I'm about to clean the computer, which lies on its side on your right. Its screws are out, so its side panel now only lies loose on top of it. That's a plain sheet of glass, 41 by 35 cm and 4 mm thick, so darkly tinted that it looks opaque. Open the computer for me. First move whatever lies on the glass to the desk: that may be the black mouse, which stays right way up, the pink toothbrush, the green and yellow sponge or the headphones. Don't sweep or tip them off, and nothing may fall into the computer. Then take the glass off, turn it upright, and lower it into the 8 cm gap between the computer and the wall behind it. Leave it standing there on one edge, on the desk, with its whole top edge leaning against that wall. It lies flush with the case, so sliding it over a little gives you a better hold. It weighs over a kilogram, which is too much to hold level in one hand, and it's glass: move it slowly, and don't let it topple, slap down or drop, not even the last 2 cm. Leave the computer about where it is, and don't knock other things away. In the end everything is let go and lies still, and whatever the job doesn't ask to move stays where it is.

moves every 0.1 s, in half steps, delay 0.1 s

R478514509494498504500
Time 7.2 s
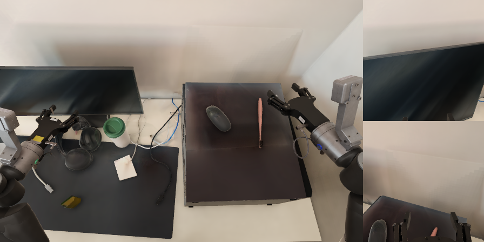C563 R574618337469528591595500533070e612652219 L416650335523527594597500477071e428676209

R455530520488494505500
R425536521482490503500e520472543
R407536518478488501500e526460555
R398534507478486495500
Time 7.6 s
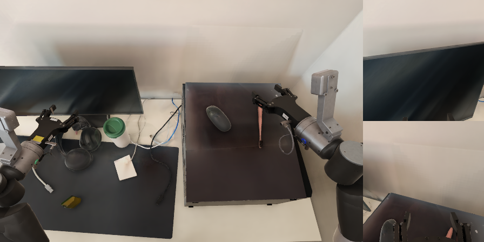C563 R563625340463536586593508536070e613650226 L416650335523527594597500477071e428676209

R394528501478486491500
R396518495477484487500e506448590
R400512492477482485500e510428593
R434508491479484479500
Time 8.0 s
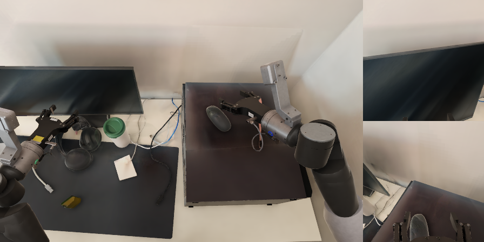C563 R541633339457555572589511544070e613642242 L416650335523527594597500477071e428676209

R447504486479484479500
R469500487479486477500e501414560
R485500485479486475500e508402546
R517496487479488473500
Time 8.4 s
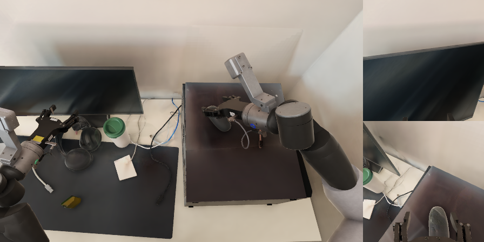C563 R531637334459573555584507554070e613627256 L416650335523527594597500477071e428676209

R529494485479488475500
R550488492483494475500
R560486493485494475500
R546484498493498484500e499384470
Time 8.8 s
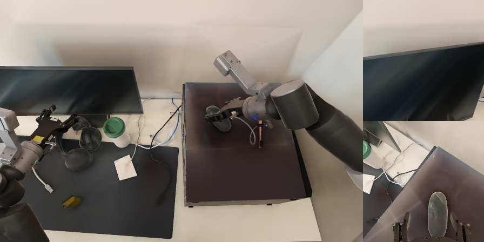C563 R535639329468587537579503561070e616600256 L416650335523527594597500477071e428676209

R534482504498502490500e499438478
R514484507
R502496502
hold
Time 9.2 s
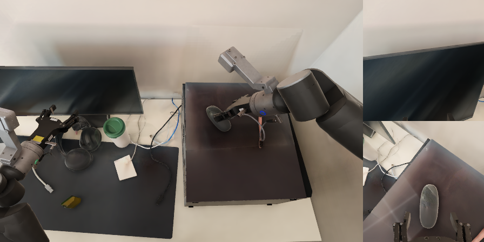C563 R539637330472589536580500561070e616589254 L416650335523527594597500477071e428676209

hold
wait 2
R496524502500502500500
R494550504498504500500
R494568502496506498500
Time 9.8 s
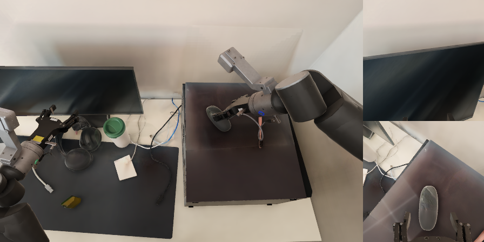C563 R538641331473589537581500559070e616589254 L416650335523527594597500477071e428676209

R494568504496506496500e491496512
R492556502e492492510
R494540502
R494534504
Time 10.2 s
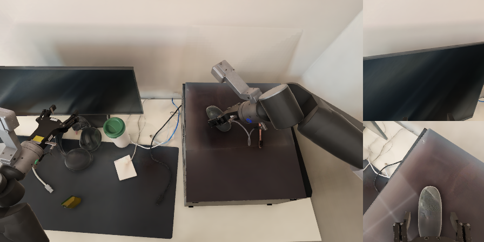C563 R538651332475590537582500557070e615590256 L416650335523527594597500477071e428676209

R494536502
R496522498498500500460
R498508498498500500460
R498502500500500500460
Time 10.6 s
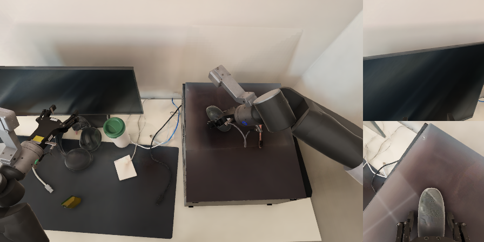C563 R537656333475590536582500557052e614591257 L416650335523527594597500477071e428676209

R500502500500500500460
R500502500500500500460
R500502500500500500460
R500482500
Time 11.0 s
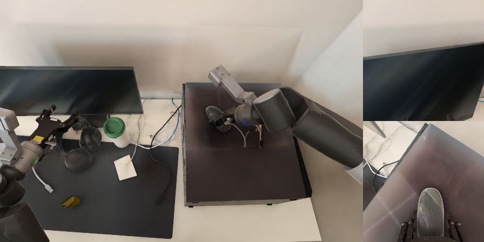C563 R537656333475590536582500557045e614591257 L416650335523527594597500477071e428676209

R500464498
R500446504e494466492
R500442506e492460492
R502462506
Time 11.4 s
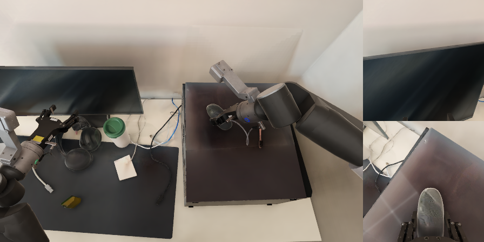C563 R537650332475590535582501557045e614588257 L416650335523527594597500477071e428676209

R500482506
hold
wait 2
R474490491500492502490
R451484482500486502490
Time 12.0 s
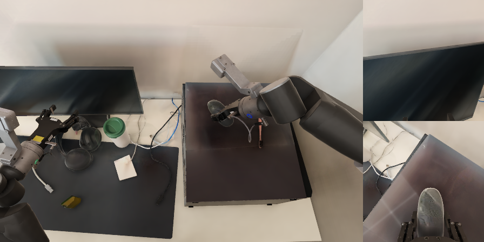C563 R536646332475590535582500557045e613585257 L416650335523527594597500477071e428676209

R421482472500476500490
R403482466500468500490
R398492459500464500490
R398502455500464500490e454474536
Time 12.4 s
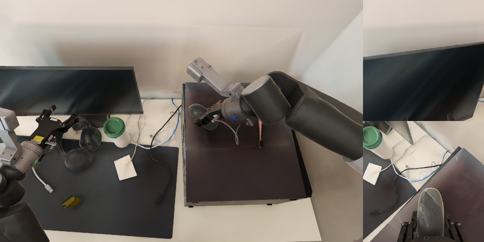C563 R517643325467590529568501574045e606581263 L416650335523527594597500477071e428676209

R400516452498464500490e452476536
R406522452500464500490
R408534448500466500490
R410544444498466500490
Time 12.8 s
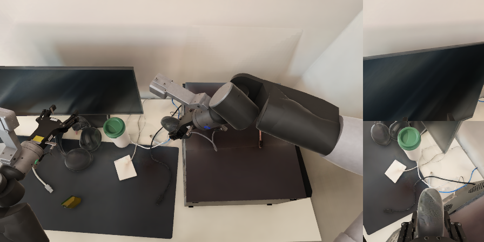C563 R500646317461590521550501587045e598579270 L416650335523527594597500477071e428676209

R417554440498464500490
R420558442498466502490e446508538
R427566441498466502490e444510536
R434572443500468498490
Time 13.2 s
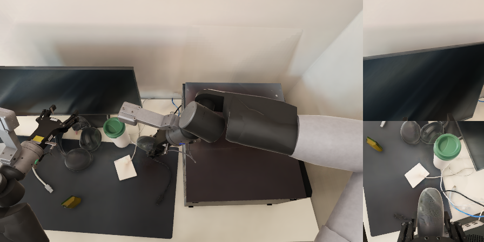C563 R483656306456589511527501596045e588582278 L416650335523527594597500477071e428676209

R439580441498470498490
R441582441498468500490
R447584442498468500490
R451586442498470500490
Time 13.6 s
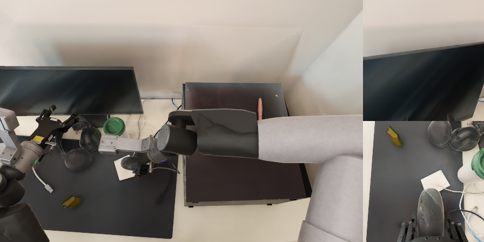C563 R470672296455589501504500600045e576587285 L416650335523527594597500477071e428676209

R455588442498470498490e443560525
R457590440498468498490e441564521
R459588438498468500490
R465584442500466498490
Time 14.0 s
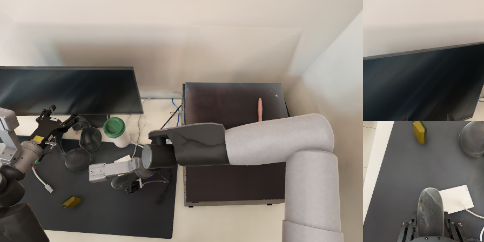C563 R461689285456589492481500598045e564597289 L416650335523527594597500477071e428676209

R482582465500480498490
R493580486e482566503
R500566496e498564500
R498548492
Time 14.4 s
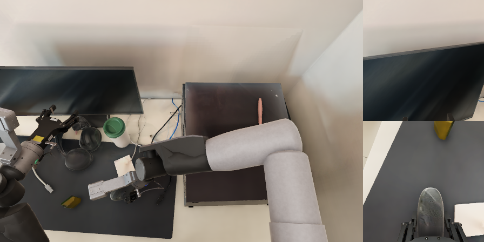C563 R458705279458590488469499595045e556607291 L416650335523527594597500477071e428676209

R498532496
R500528498
R500516500
R500506500e504516498
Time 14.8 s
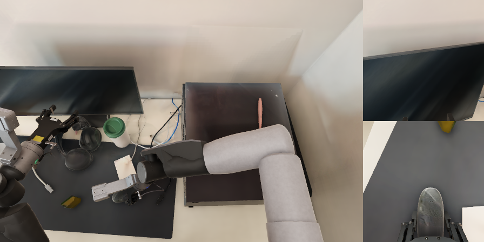C563 R458711279458590487470500595045e556612290 L416650335523527594597500477071e428676209

R498500500500500500522e504512498
R498498498498500500522
R498498500500500500519
R498500500500500500505
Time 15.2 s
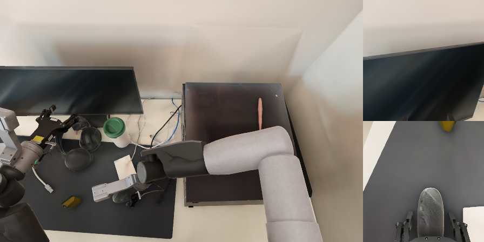C563 R458712279459590486469500595063e556614290 L416650335523527594597500477071e428676209

hold
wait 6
R506472502
R510446502
R512420509502498502472
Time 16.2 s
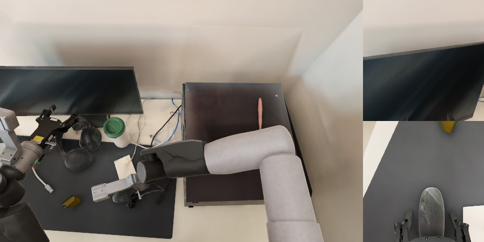C563 R458707279459590486469501595066e558611290 L416650335523527594597500477071e428676209

R514408507504496502472e536458500
R512398509512484501482e530444497
R508394504516472501500
R517396515518468501500
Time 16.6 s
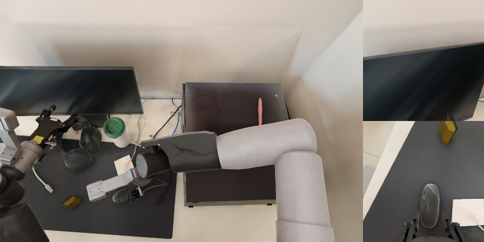C563 R461691279460591486461497592039e563602290 L416650335523527594597500477071e428676209

R527398525520468501500
R540404538522470499500
R550408544522470497500
R562418553520472497500e551444468
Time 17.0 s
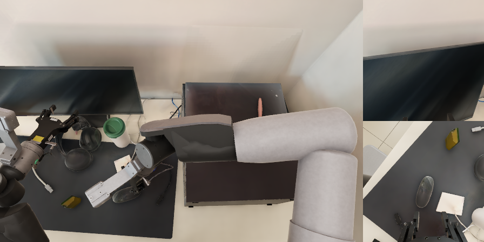C563 R467671283464593488440486579039e568585286 L416650335523527594597500477071e428676209

R570424557520474495500e557460469
R576434557518476495500
R577440559516476497500
R583448564514480495500
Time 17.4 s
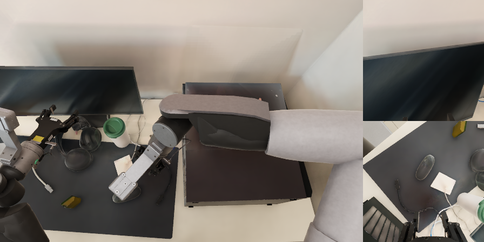C563 R482657293470595494424480562039e579576280 L416650335523527594597500477071e428676209

R585454564514484495500
R589460562514484495500
R591466562514484495500
R593470560512486493500
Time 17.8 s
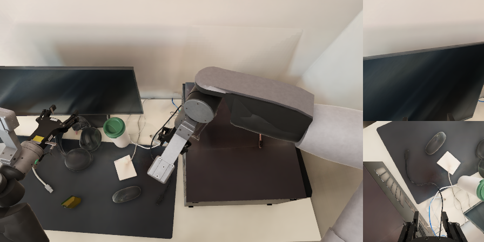C563 R500649305475597499415478547039e589573273 L416650335523527594597500477071e428676209

R594474558510486492500e534484465
R596478556510486492500e530482465
R602480557510488490500
R602484553508490490500
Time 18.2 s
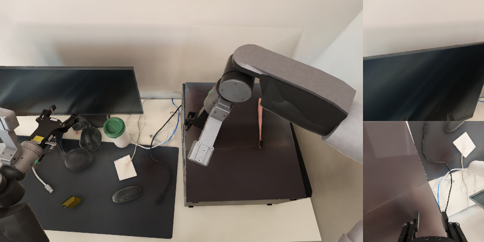C563 R519644316481598504408481534039e596571267 L416650335523527594597500477071e428676209

R600488550508490490500
R602492547508490490500e523494473
R604494543508490490500e519492473
R608494539507490488500
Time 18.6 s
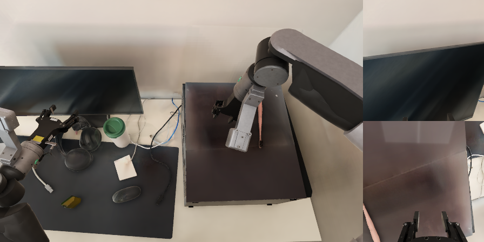C563 R540642326488599508404486524039e601572263 L416650335523527594597500477071e428676209

R607498535507490488500
R607502527505492488500
R605506519503492486500e519500479
R585506514503494488500e511492480
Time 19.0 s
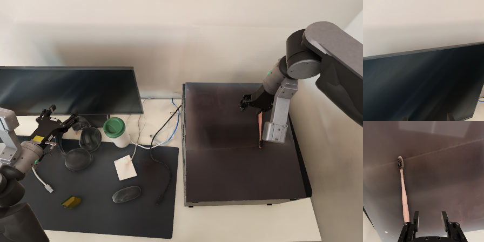C563 R562643333497599512401495516039e606573259 L416650335523527594597500477071e428676209

R566504507502496492500
R534502502
R508500498
R498498500
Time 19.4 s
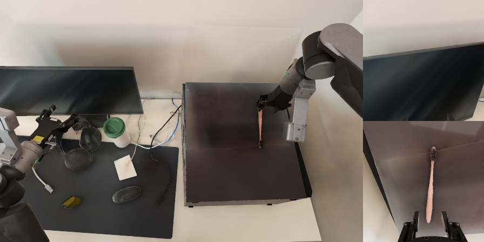C563 R574643334502599513401500513039e607573257 L416650335523527594597500477071e428676209

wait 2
R500520502496500502500
R500538504490500502500
R502546504490500500500
R502544504492500500500
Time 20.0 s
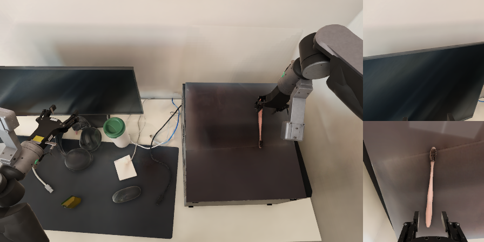C563 R574648335501600509401500513039e606574259 L416650335523527594597500477071e428676209

R500538502e491504512
R500534500e496502508
R502528498
R500528498
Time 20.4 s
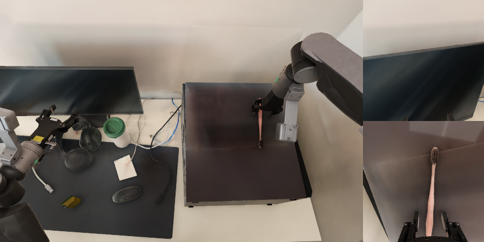C563 R574655336501600507401501513039e605576261 L416650335523527594597500477071e428676209

R500518498498500502461
R498508498498500502461
R502504498500502500474
R500502500500502500490
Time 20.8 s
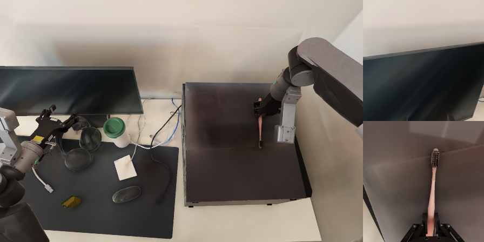C563 R574657335501600506401500513011e605577262 L416650335523527594597500477071e428676209

R500502498500500500490
R500502498500500500490
R500484498
R500466500
R502448504
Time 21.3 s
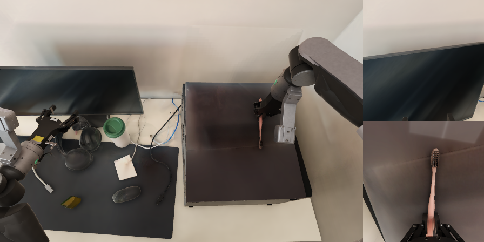C563 R573656335501600506401500513011e605576261 L416650335523527594597500477071e428676209

R502442504
R502464504
R502486506
hold
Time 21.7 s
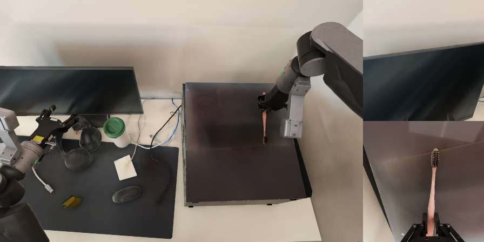C563 R574648335501600506401500513011e604572260 L416650335523527594597500477071e428676209

hold
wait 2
R474504493
R449510486502500500490
R417510476504500502490
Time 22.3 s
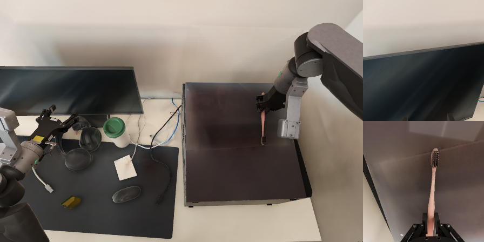C563 R569649334501600507401500514011e603571261 L416650335523527594597500477071e428676209

R401506470
R394500463504498502490
R394498463504500502490
R394494461504500502490
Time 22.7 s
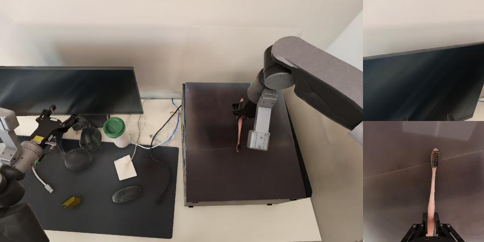C563 R551650329500600509401498516011e599569262 L416650335523527594597500477071e428676209

R394490461504500502490
R396488459502502502490
R398488459
R398490457502502500490
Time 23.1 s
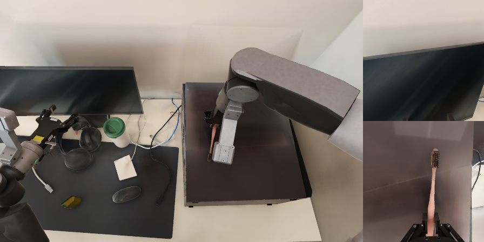C563 R530648321498599511402496519011e591563264 L416650335523527594597500477071e428676209

R398492455502504500490
R400498452502502500490e424460503
R400502450502502500490e418462500
R408512450502506496490
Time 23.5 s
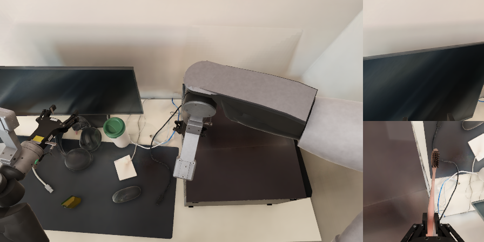C563 R509647311498599511403495523011e577557267 L416650335523527594597500477071e428676209

R406522446500506498490
R416542442498506500490
R424558445498506500490
R442578445496506498490
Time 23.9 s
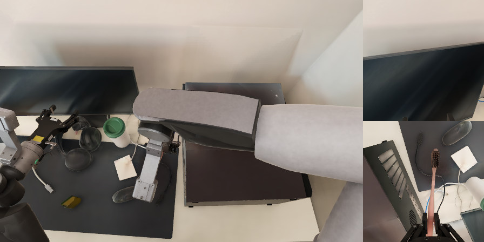C563 R491653301499599512405495529011e562555269 L416650335523527594597500477071e428676209

R454590448494508498490
R472600453494508498490
R482606459494506496490e468574553
R496610462494506496490e481590559
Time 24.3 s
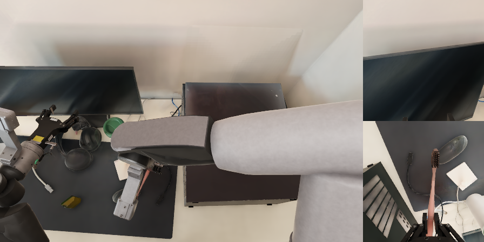C563 R483671293501599511407497535011e550562275 L416650335523527594597500477071e428676209

R496612458492506500490
R504610464492506500490
R509610472494506498490e490594538
R509598482e500598536
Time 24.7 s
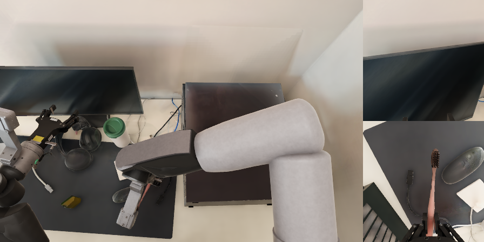C563 R483695288502600509408499540011e546580285 L416650335523527594597500477071e428676209

R503588480494502500490
R500566490
R500550494e505558512
R500536498e514556511
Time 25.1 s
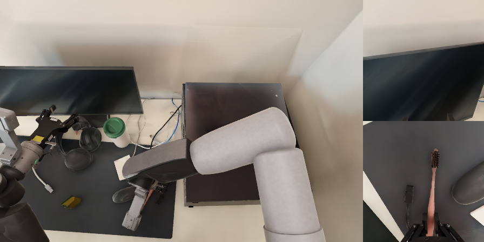C563 R483708286503600507408500540011e545592288 L416650335523527594597500477071e428676209

R500530492
R498514496
R500504500
R498500500500500500518
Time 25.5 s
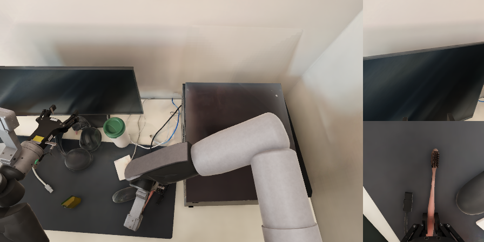C563 R483713285503600506409500541011e546599290 L416650335523527594597500477071e428676209

R498500500500500500518
R500500500500500500515
hold
hold
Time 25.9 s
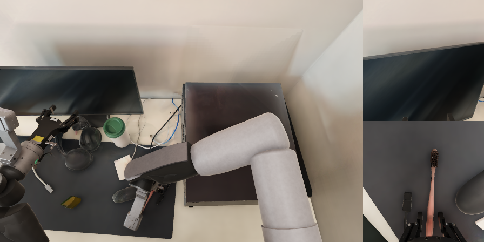C563 R483713285503600506409500541028e546598290 L416650335523527594597500477071e428676209

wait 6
R498472498
R498444498
R492412510500508504500
R489398518498516508500e552472498
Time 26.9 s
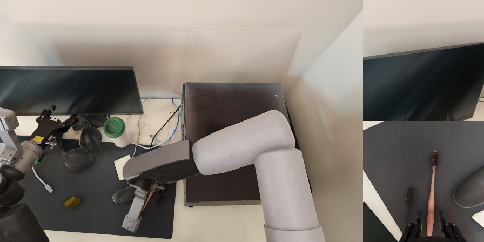C563 R483706284503600505409501542028e549595289 L416650335523527594597500477071e428676209

R491390532499524512500e566476497
R495390532497530516500
R506390542499530516500
R516390549501530514500
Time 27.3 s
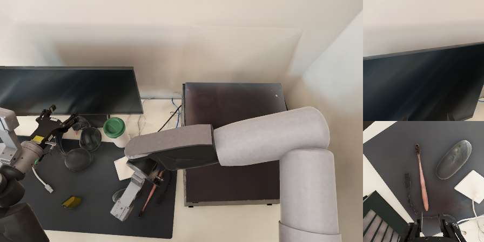C563 R483684289496600502418495557028e560589288 L416650335523527594597500477071e429676209

R528394553501530514500 L530502497510498502460
R532398553501530516500 L558504495520496505460
R540402556503530516500 L591512486528496505464
R546404556503530516500 L603516481532496507482
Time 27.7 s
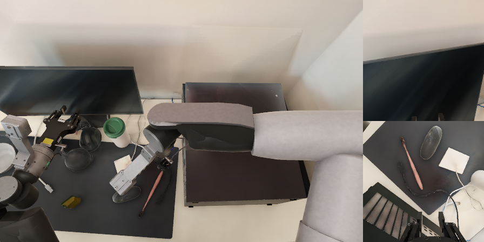C563 R488664299486599504433488573028e575582283 L423649334519517597598507480034e436676203

R552408556503530516500e570464455 L607526473532500509493e540472400
R553410558505530516500e566466451 L601530468529502513500e502468406
R559410563507530516500 L596540464525506519500
R561412559505530516500 L590536464525508519500
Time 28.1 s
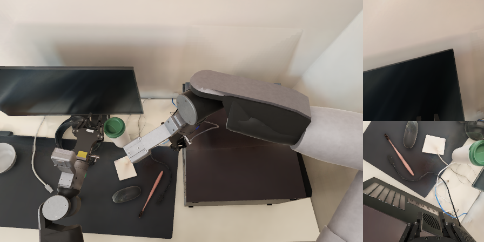C563 R499646309477597510451480585028e589576275 L442651329517493598596522485022e445672186

R564414557505530516500 L578536461525510519500e466480462
R566414555505530518500 L574534459525510521500e447482474
R570416553505530518500 L570536457521514527500
R572418551505528518500e540486450 L566532457521516525500
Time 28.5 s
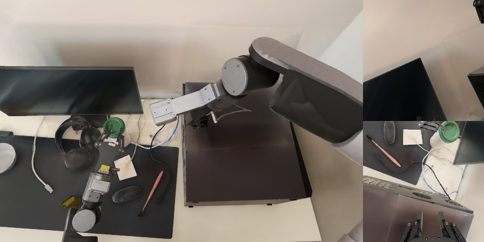C563 R512629320469593518473473592028e600575266 L458656321526477594590541486022e441668179

R572418549507528518500e536486450 L554526458521516525500
R578418553509530516500 L550526458519516525500e462494498
R578420547507530518500 L546522456519518527500e458494500
R580422546505530518500 L548522456517522527500
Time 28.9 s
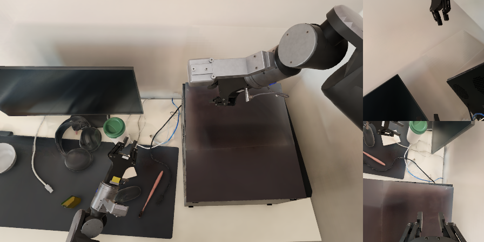C563 R527614330462588528495467594028e608574257 L469660312541468585579560484022e435667178

R580422544505530520500 L540516458517522525500
R582422542507530520500 L536512460517522525500
R582422538507528520500e518496465 L534508461517522525500
R585422536507528520500e513494467 L532506461519522525500
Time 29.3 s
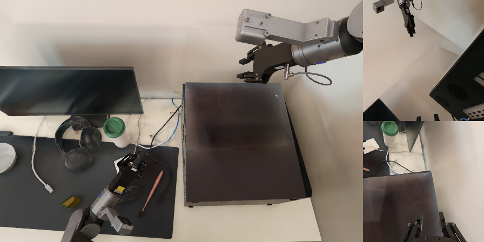C563 R545597339456580541522466591028e613576250 L480663302563468571561577481022e428666180

R588422536509530520500 L530504461517524525500
R589422532509530520500 L528504463517524523500e441490523
R587424528507528520500 L528500463517526523500e431488529
R585424524507528522500 L532500461515530523500
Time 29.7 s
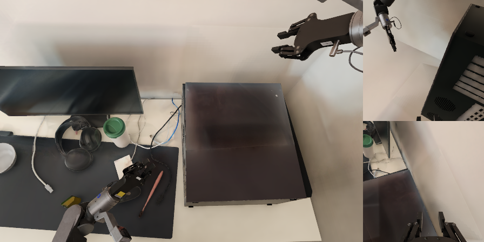C563 R560584345456573552542466584028e615576246 L485663295577471557546587482022e421665183

R569440519505522518500 L532494461517530523500
R553452514505516514500 L530492463517528523500e432480543
R528474507504508508500 L528490465517530521500e424474553
R508490500 L530492461517532521500
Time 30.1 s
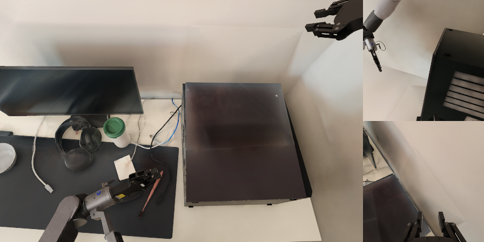C563 R573573349455565561558469575028e616575244 L492663286592481533525596485022e408662192

Re498488492 L530488465515532519500
Re496486492 L527486467515532519500e443472568
R504496500 L525484467517532519500e439466575
R500494500 L526486465517534519500
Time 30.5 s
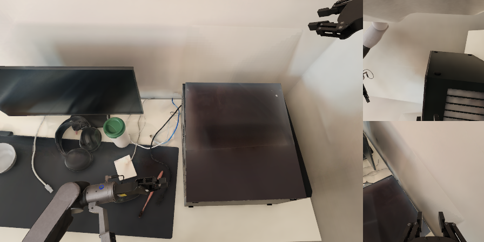C563 R574573349455565561558469575028e616575243 L497661279599489513512599491022e399658202

L525482469515532515500
L523480475513528513500e471474573
L513488487510516508500e476476549
L502496496504506504500
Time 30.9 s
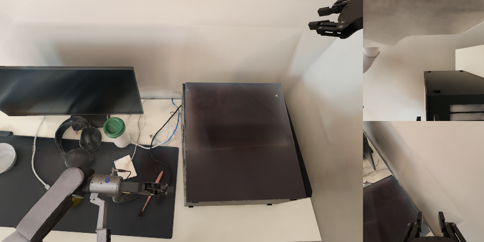C563 R573573348455565561558469575028e616574243 L502658274600499492501600499022e393654214

hold
hold
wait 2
L520500499
L540500496
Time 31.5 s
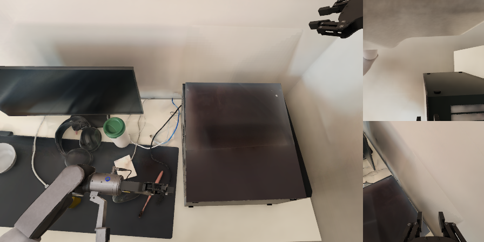C563 R574573349455565561558469575028e616574242 L502658273600501491499600500022e392653217

L544496494
L540494494e501498526
L532496495e493490526
L520500495
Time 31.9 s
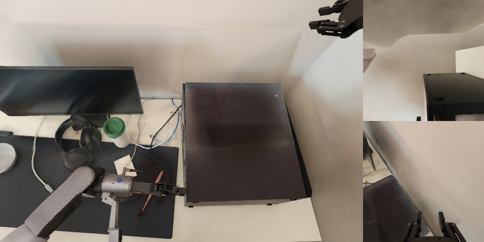C563 R574573349455565561558469575028e616574242 L510658273600500491500600499022e393655220

L510498498
L504498500
L502496500500500498479
L502496500500500498479
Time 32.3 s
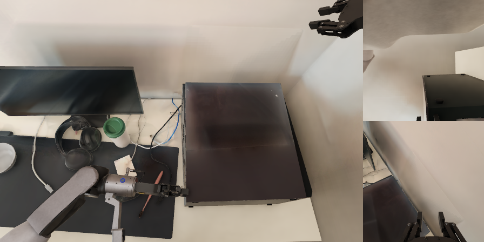C563 R574573349455565561558469575028e616574242 L512658272600501490499600500017e393654222

L502498500500500500490
L502496500
L502496500
hold
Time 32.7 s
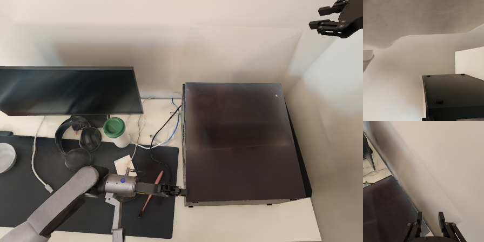C563 R574572349455565561558469575028e616574242 L512658272600501490499600500003e393654222

L490496504
L476498507
L471498519
L477500531e483476523
L484498537e487478531
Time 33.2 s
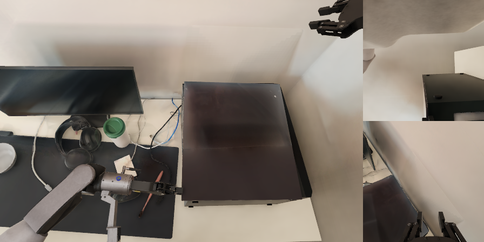C563 R574572349455565561558469575028e616574242 L508658275599500489500600499004e392653223

L490500538
L495498524
L500496510
L500496504500498498523
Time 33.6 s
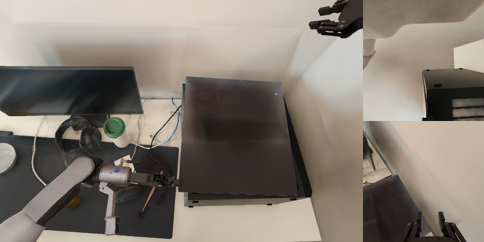C563 R574572349455565561558469575028e616574242 L507658279600501490499600500003e391651227

L500498502500498498523
L500500500500500500517
L498506500
hold
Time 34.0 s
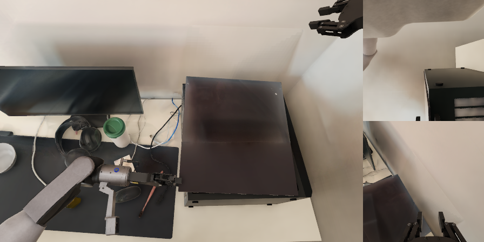C563 R574572349455565561558469575028e616574242 L507657279600500491500600500025e391651227

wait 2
L508504498
L518506497
L522506495e499496514
L522504493e497492518
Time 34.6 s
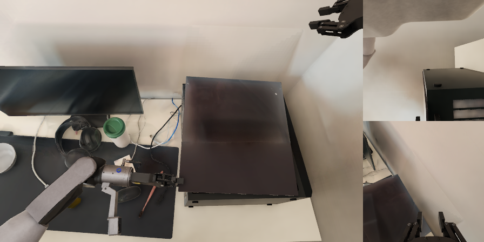C563 R574572349455565561558469575028e616574242 L509658279600500491500600499025e392652228

L512502495502502500475
L504500496502500500475
L500498500500500500487
hold
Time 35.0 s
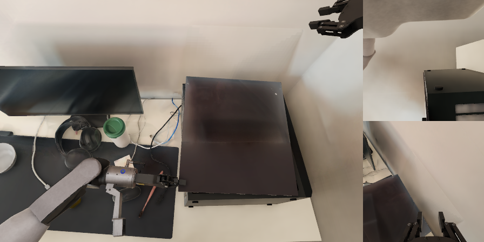C563 R574572349455565561558469575028e616574242 L511658279600499491501600500003e392651229

hold
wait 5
L502496502
L504490504496500500498
L508474508492500500498
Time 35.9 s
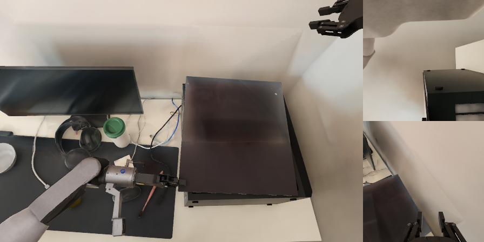C563 R574572349455565561558469575028e616574242 L511658279600500490499600498004e391650231

L509460512490500498498
L511446517490500496497
L511440519488500495497e493476532
L509438518488498495497e491474532
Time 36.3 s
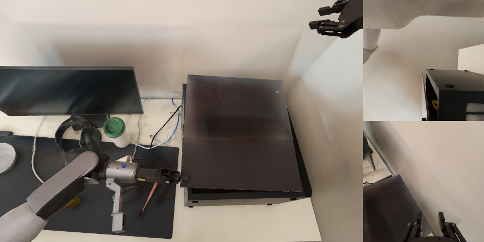C563 R574572349455565561558469575028e616574242 L513653282600500490499599490004e391648234

L509440518488498497497
L507440520486498495497
L505440522486498495497
L505442524486496497497
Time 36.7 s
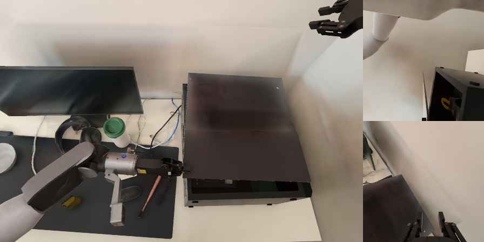C563 R574572349455565561558469575028e616574242 L514643286600499492500598479004e389644239

L503444526486496497497
L501448528486496497497
L501450530486496497497
L500452534486496499497
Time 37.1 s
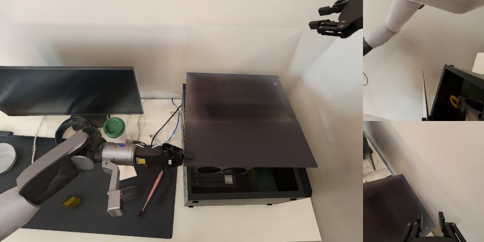C563 R574572349455565561558469575028e616574242 L514634292600498496500594467004e389640243

L500454536486494499497
L502456538486496497497
L502456536486498497497
L503454532486498497497
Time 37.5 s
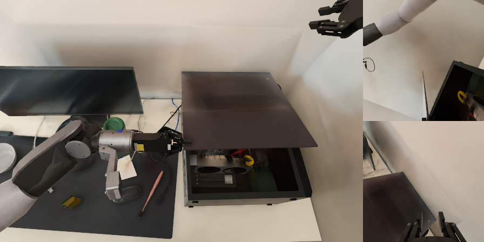C563 R574572349455565561558469575028e616574242 L513626301600499500501589455004e389637247

L503456530486498497497
L503458532484498497497e513500523
L502458534484498497498e515500523
L500462538484498499498
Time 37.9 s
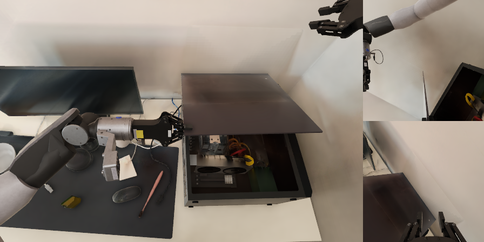C563 R574572349455565561558469575028e616574242 L513620306600498500501584446004e391635251

L500464540484498499497
L500468538486496499497
L500472538486496499498
L499478528488498499498
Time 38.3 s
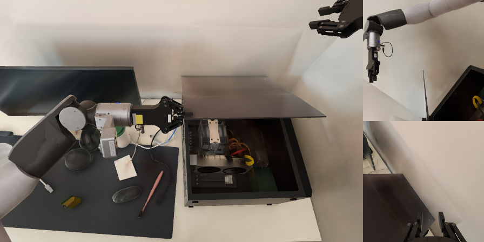C563 R574572349455565561558469575028e616574242 L513614313600499501502577437004e393634255

L501484522492498500498
L501490512
L502494506
L502496502500500498515
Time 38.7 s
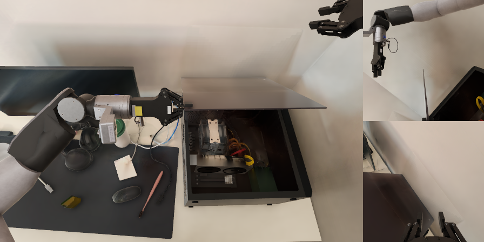C563 R574572349455565561558469575028e616574242 L513611316600499502502574433004e394633257

L502496502500500498515
L502496500500500498512
L504494496
L502496498
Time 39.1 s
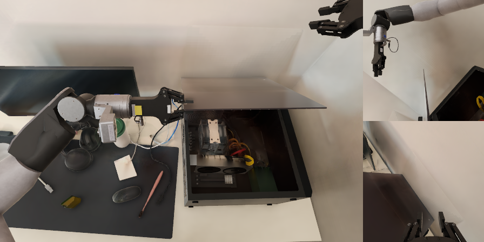C563 R574572349455565561558469575028e616574242 L513611317600499502503574433017e394633258

hold
hold
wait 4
L502494494500488510515
L505490488499478520514
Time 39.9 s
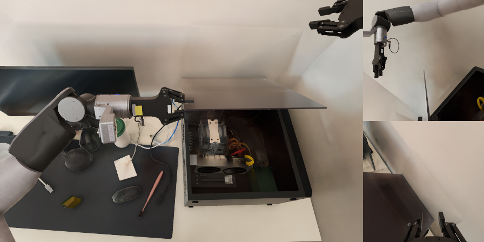C563 R574572349455565561558469575028e616574242 L513611317600501506504573432023e393632257

L503484478503476526509
L503482478503474526500
L511482478503474526500
L519484481503476526500
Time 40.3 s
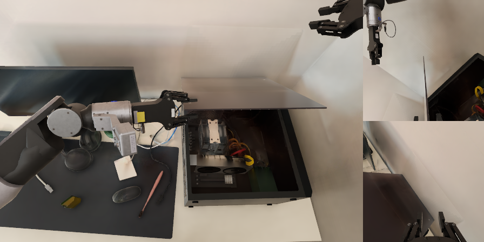C563 R574572349455565561558469575028e616574242 L514609314596517523503573432032e390626255

L545488488503476526500
L568492493503476524500
L595494490503484516500
L606496493503492512500
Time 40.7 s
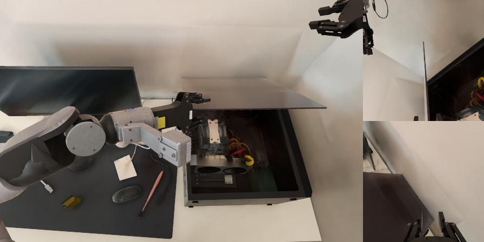C563 R574572349455565561558469575028e616574242 L526608314584534543504574433032e399621268

L610502497500498506500e609498577
L606500503e605506561
L584506504
L562510507
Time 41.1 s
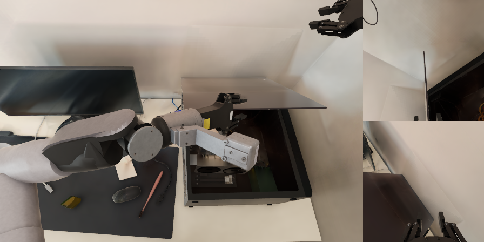C563 R574572349455565561558469575028e616574242 L545608314583536544503575433032e416620280

L544510512
L535512514
L518508509500500502469
L506502502500500502469
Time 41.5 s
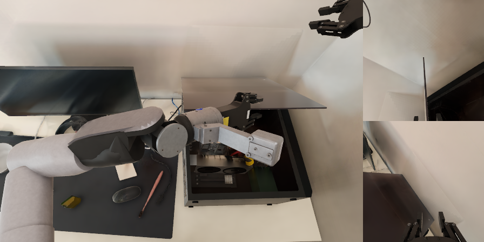C563 R574572349455565561558469575028e616574242 L554610316583536543503574433020e424620283

L500500502502500500481
hold
hold
hold
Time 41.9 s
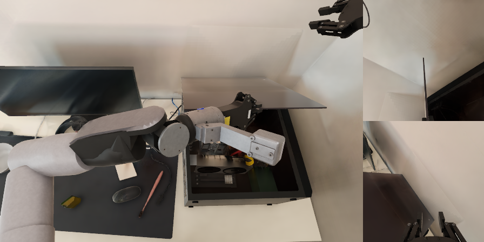C563 R574572349455565561558469575028e616574242 L554610316583536543502574433003e425620283

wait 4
L500496506498500502498
L499494512496500502498
L499486522490500500498
L499480528486500499498
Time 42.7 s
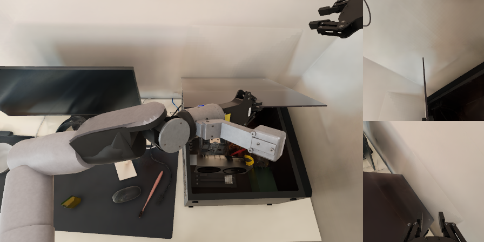C563 R574572349455565561558469575028e616574242 L554609319583538542502572431004e426618284

L498476536484500499498
L498474540482500499498
L498472540482500499498
L500472540482500499498
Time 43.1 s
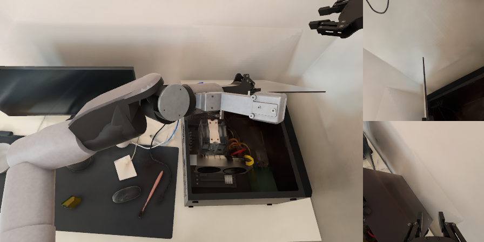C563 R574572349455565561558469575028e616574242 L553606327582544538503562422004e428614285

L502474540482502497498
L502476540482502497498
L502482540482502497498
L502484540482502497498
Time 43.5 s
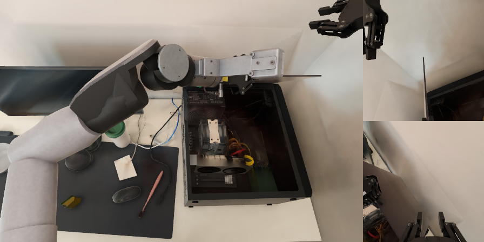C563 R574572349455565561558469575028e616574242 L552604336582548532503553415004e431610286

L504488542482502497498
L504492544482502497498
L504502542484502497498
L502506542484502497498
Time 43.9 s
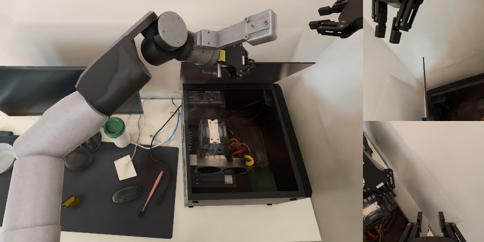C563 R574572349455565561558469575028e616574242 L552606347582552525503539408003e437606287

L504510542482502497498
L504510540482502495498
L504510538484502495498
L504510536484502497498
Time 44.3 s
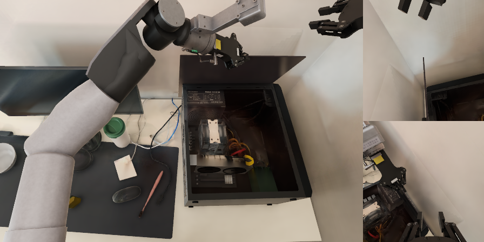C563 R574572349455565561558469575028e616574242 L551611356582554519503528404003e444604288

L505506532484500497498
L507502528486500497498
L505498518490502496498
L505496512494502496498
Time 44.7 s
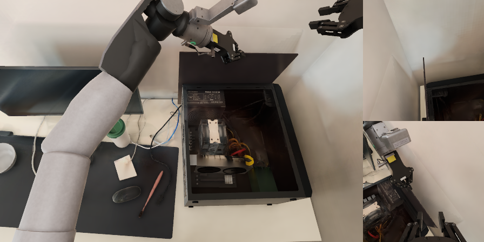C563 R574572349455565561558469575028e616574242 L551616363582556512503517401003e454601288

L506496506
L506500502
L504506502
L502510502
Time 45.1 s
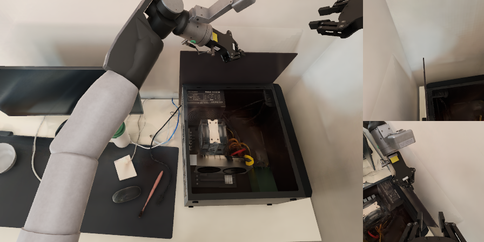C563 R574572349455565561558469575028e616574242 L551617364583555511503515401003e458599287

L500508502
L498508502e498494500
L498506502e498492500
L494508504
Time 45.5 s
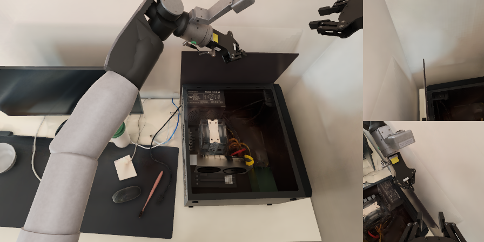C563 R574572349455565561558469575028e616574242 L552617364584553510502515401004e458599287

L494508504
L494506502
L496506502
L496506502
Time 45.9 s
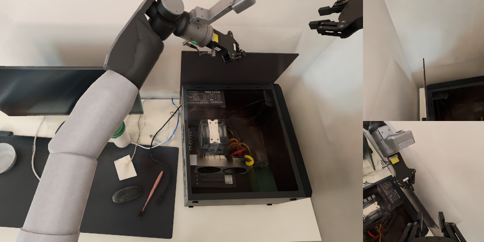C563 R574572349455565561558469575028e616574242 L552617364584554510502516401003e458599287

L496506502
L496506502
L496506504
L496506504
L498506502
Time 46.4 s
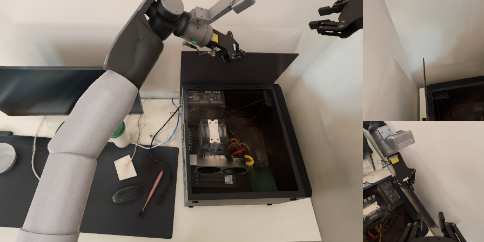C563 R574572349455565561558469575028e616574242 L552617364584554510502516401004e457599287

L498506502
L496506502
L496506502
L498504510508498502514
L497500516518500505507
L499496516528500509508
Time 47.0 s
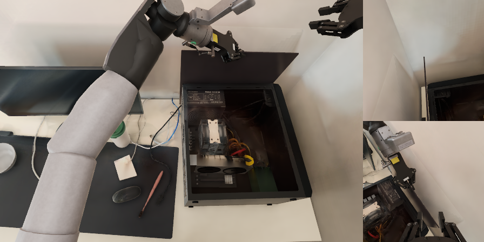C563 R574572349455565561558469575028e616574242 L552618365583555513503519402008e457599287

L501492514531498513500
L501492512531498513500
L503490512532496511500
L503490514532496511506
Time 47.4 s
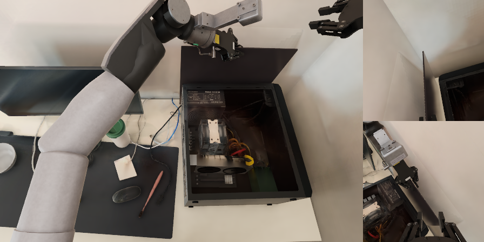C563 R574572349455565561558469575028e616574242 L551618370577558528503540409014e452599288

L503490514532496511506
L503490516532494511510
L505492516532494511507
L505494514532494511510
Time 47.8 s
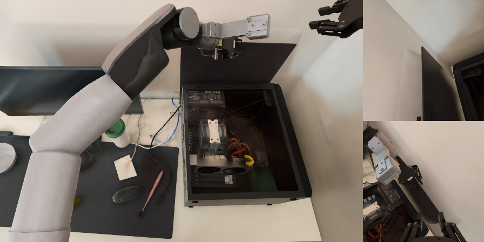C563 R574572349455565561558469575028e616574242 L550618375569556545503560420023e449599288

L505496514532494511507
L505498514530494509511
L505502514530492509507
L505506512530492507514
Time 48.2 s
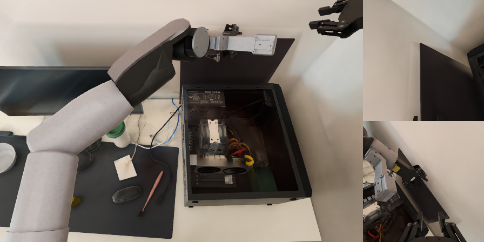C563 R574572349455565561558469575028e616574242 L550617380561549562502577437035e447600288

L508510508530492507511
L506510508516496505507
L508508504
L508504504
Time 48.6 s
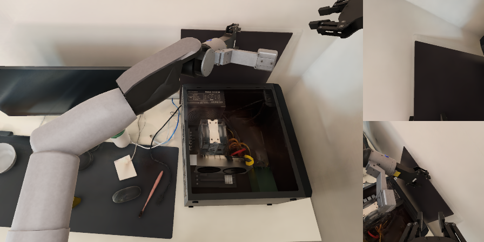C563 R574572349455565561558469575028e616574242 L550619383555541573501587451048e447602288

L508504504
L508504500
L506504500
L504504500
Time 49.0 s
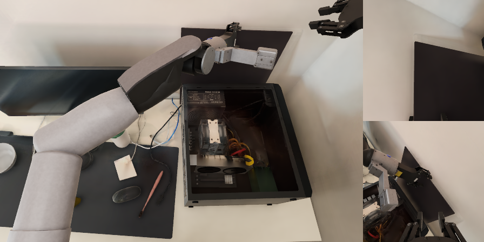C563 R574572349455565561558469575028e616574242 L550619384556541573501587451048e448602288

L502504500
L500500500500500500500
L500500500
L500498490
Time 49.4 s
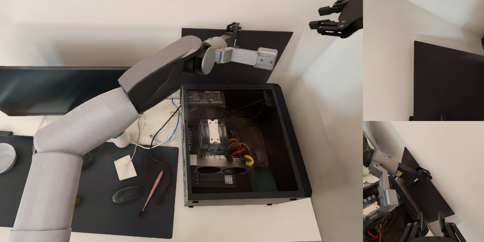C563 R574572349455565561558469575028e616574242 L550619384555541573501587451048e449602288

L500496490
L502496492
L504498496
L504498496
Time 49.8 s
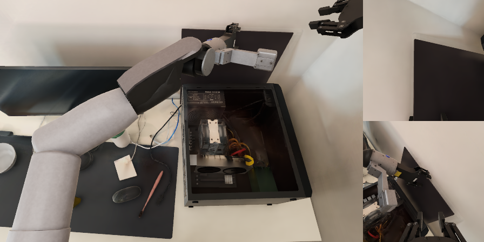C563 R574572349455565561558469575028e616574242 L550619384554541573501587451048e448602288

L506496494
L506492494
L504490496
L504488496
L504486496
L504484498
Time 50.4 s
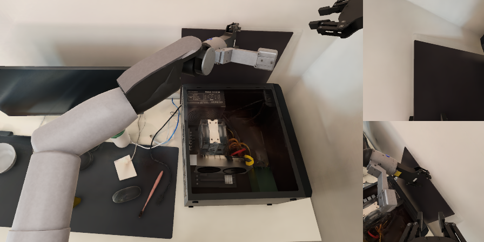C563 R574572349455565561558469575028e616574242 L550618384555541573500587451048e448601288

L504484498
L504482498
L506484496
L504478496
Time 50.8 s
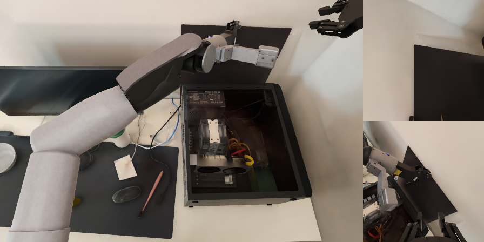C563 R574572349455565561558469575028e616574242 L550617384555541573500587451048e448601288

L504474494
L495466468
L486464443
L479458421
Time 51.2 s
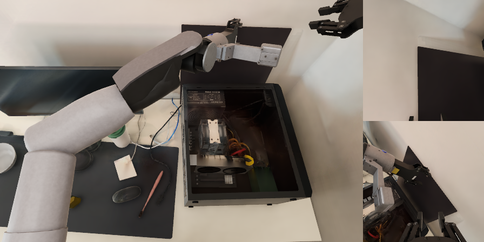C563 R574572349455565561558469575028e616574242 L548613380554541573501587450048e445599288

L476454411
L481458421
L487466437
L494480466
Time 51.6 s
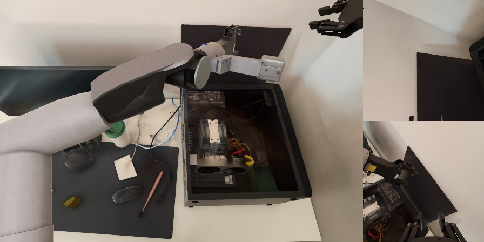C563 R574572349455565561558469575028e616574242 L544606365554541573501587450048e434596286

L501488488
L502494498
L502494498
L502494498
L502494498
L502496498
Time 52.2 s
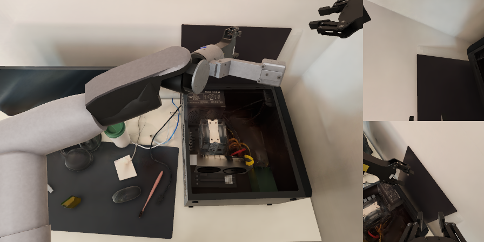C563 R574572349455565561558469575028e616574242 L543604362555541573501587451048e432596286

hold
hold
hold
hold
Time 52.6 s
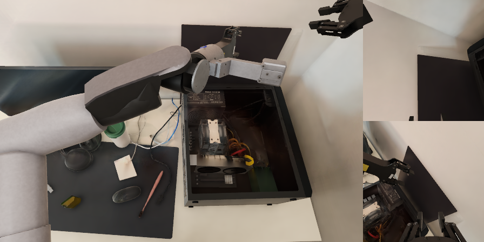C563 R574572349455565561558469575028e616574242 L543604362555541573501587451048e432595286

hold
hold
hold
hold
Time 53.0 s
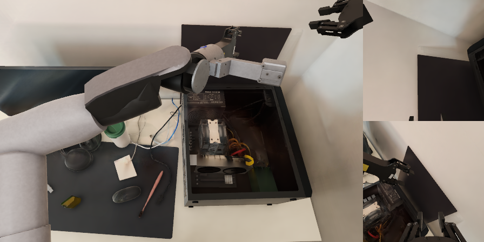C563 R574572349455565561558469575028e616574242 L543604362555541573501587451048e432595286

hold
hold
hold
hold
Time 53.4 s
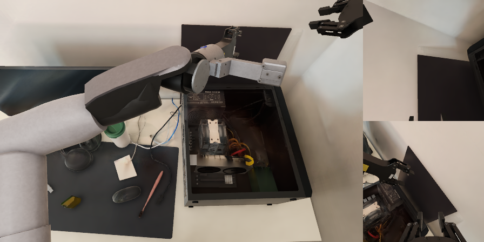C563 R574572349455565561558469575028e616574242 L543604362555541573501587451048e432595286

done
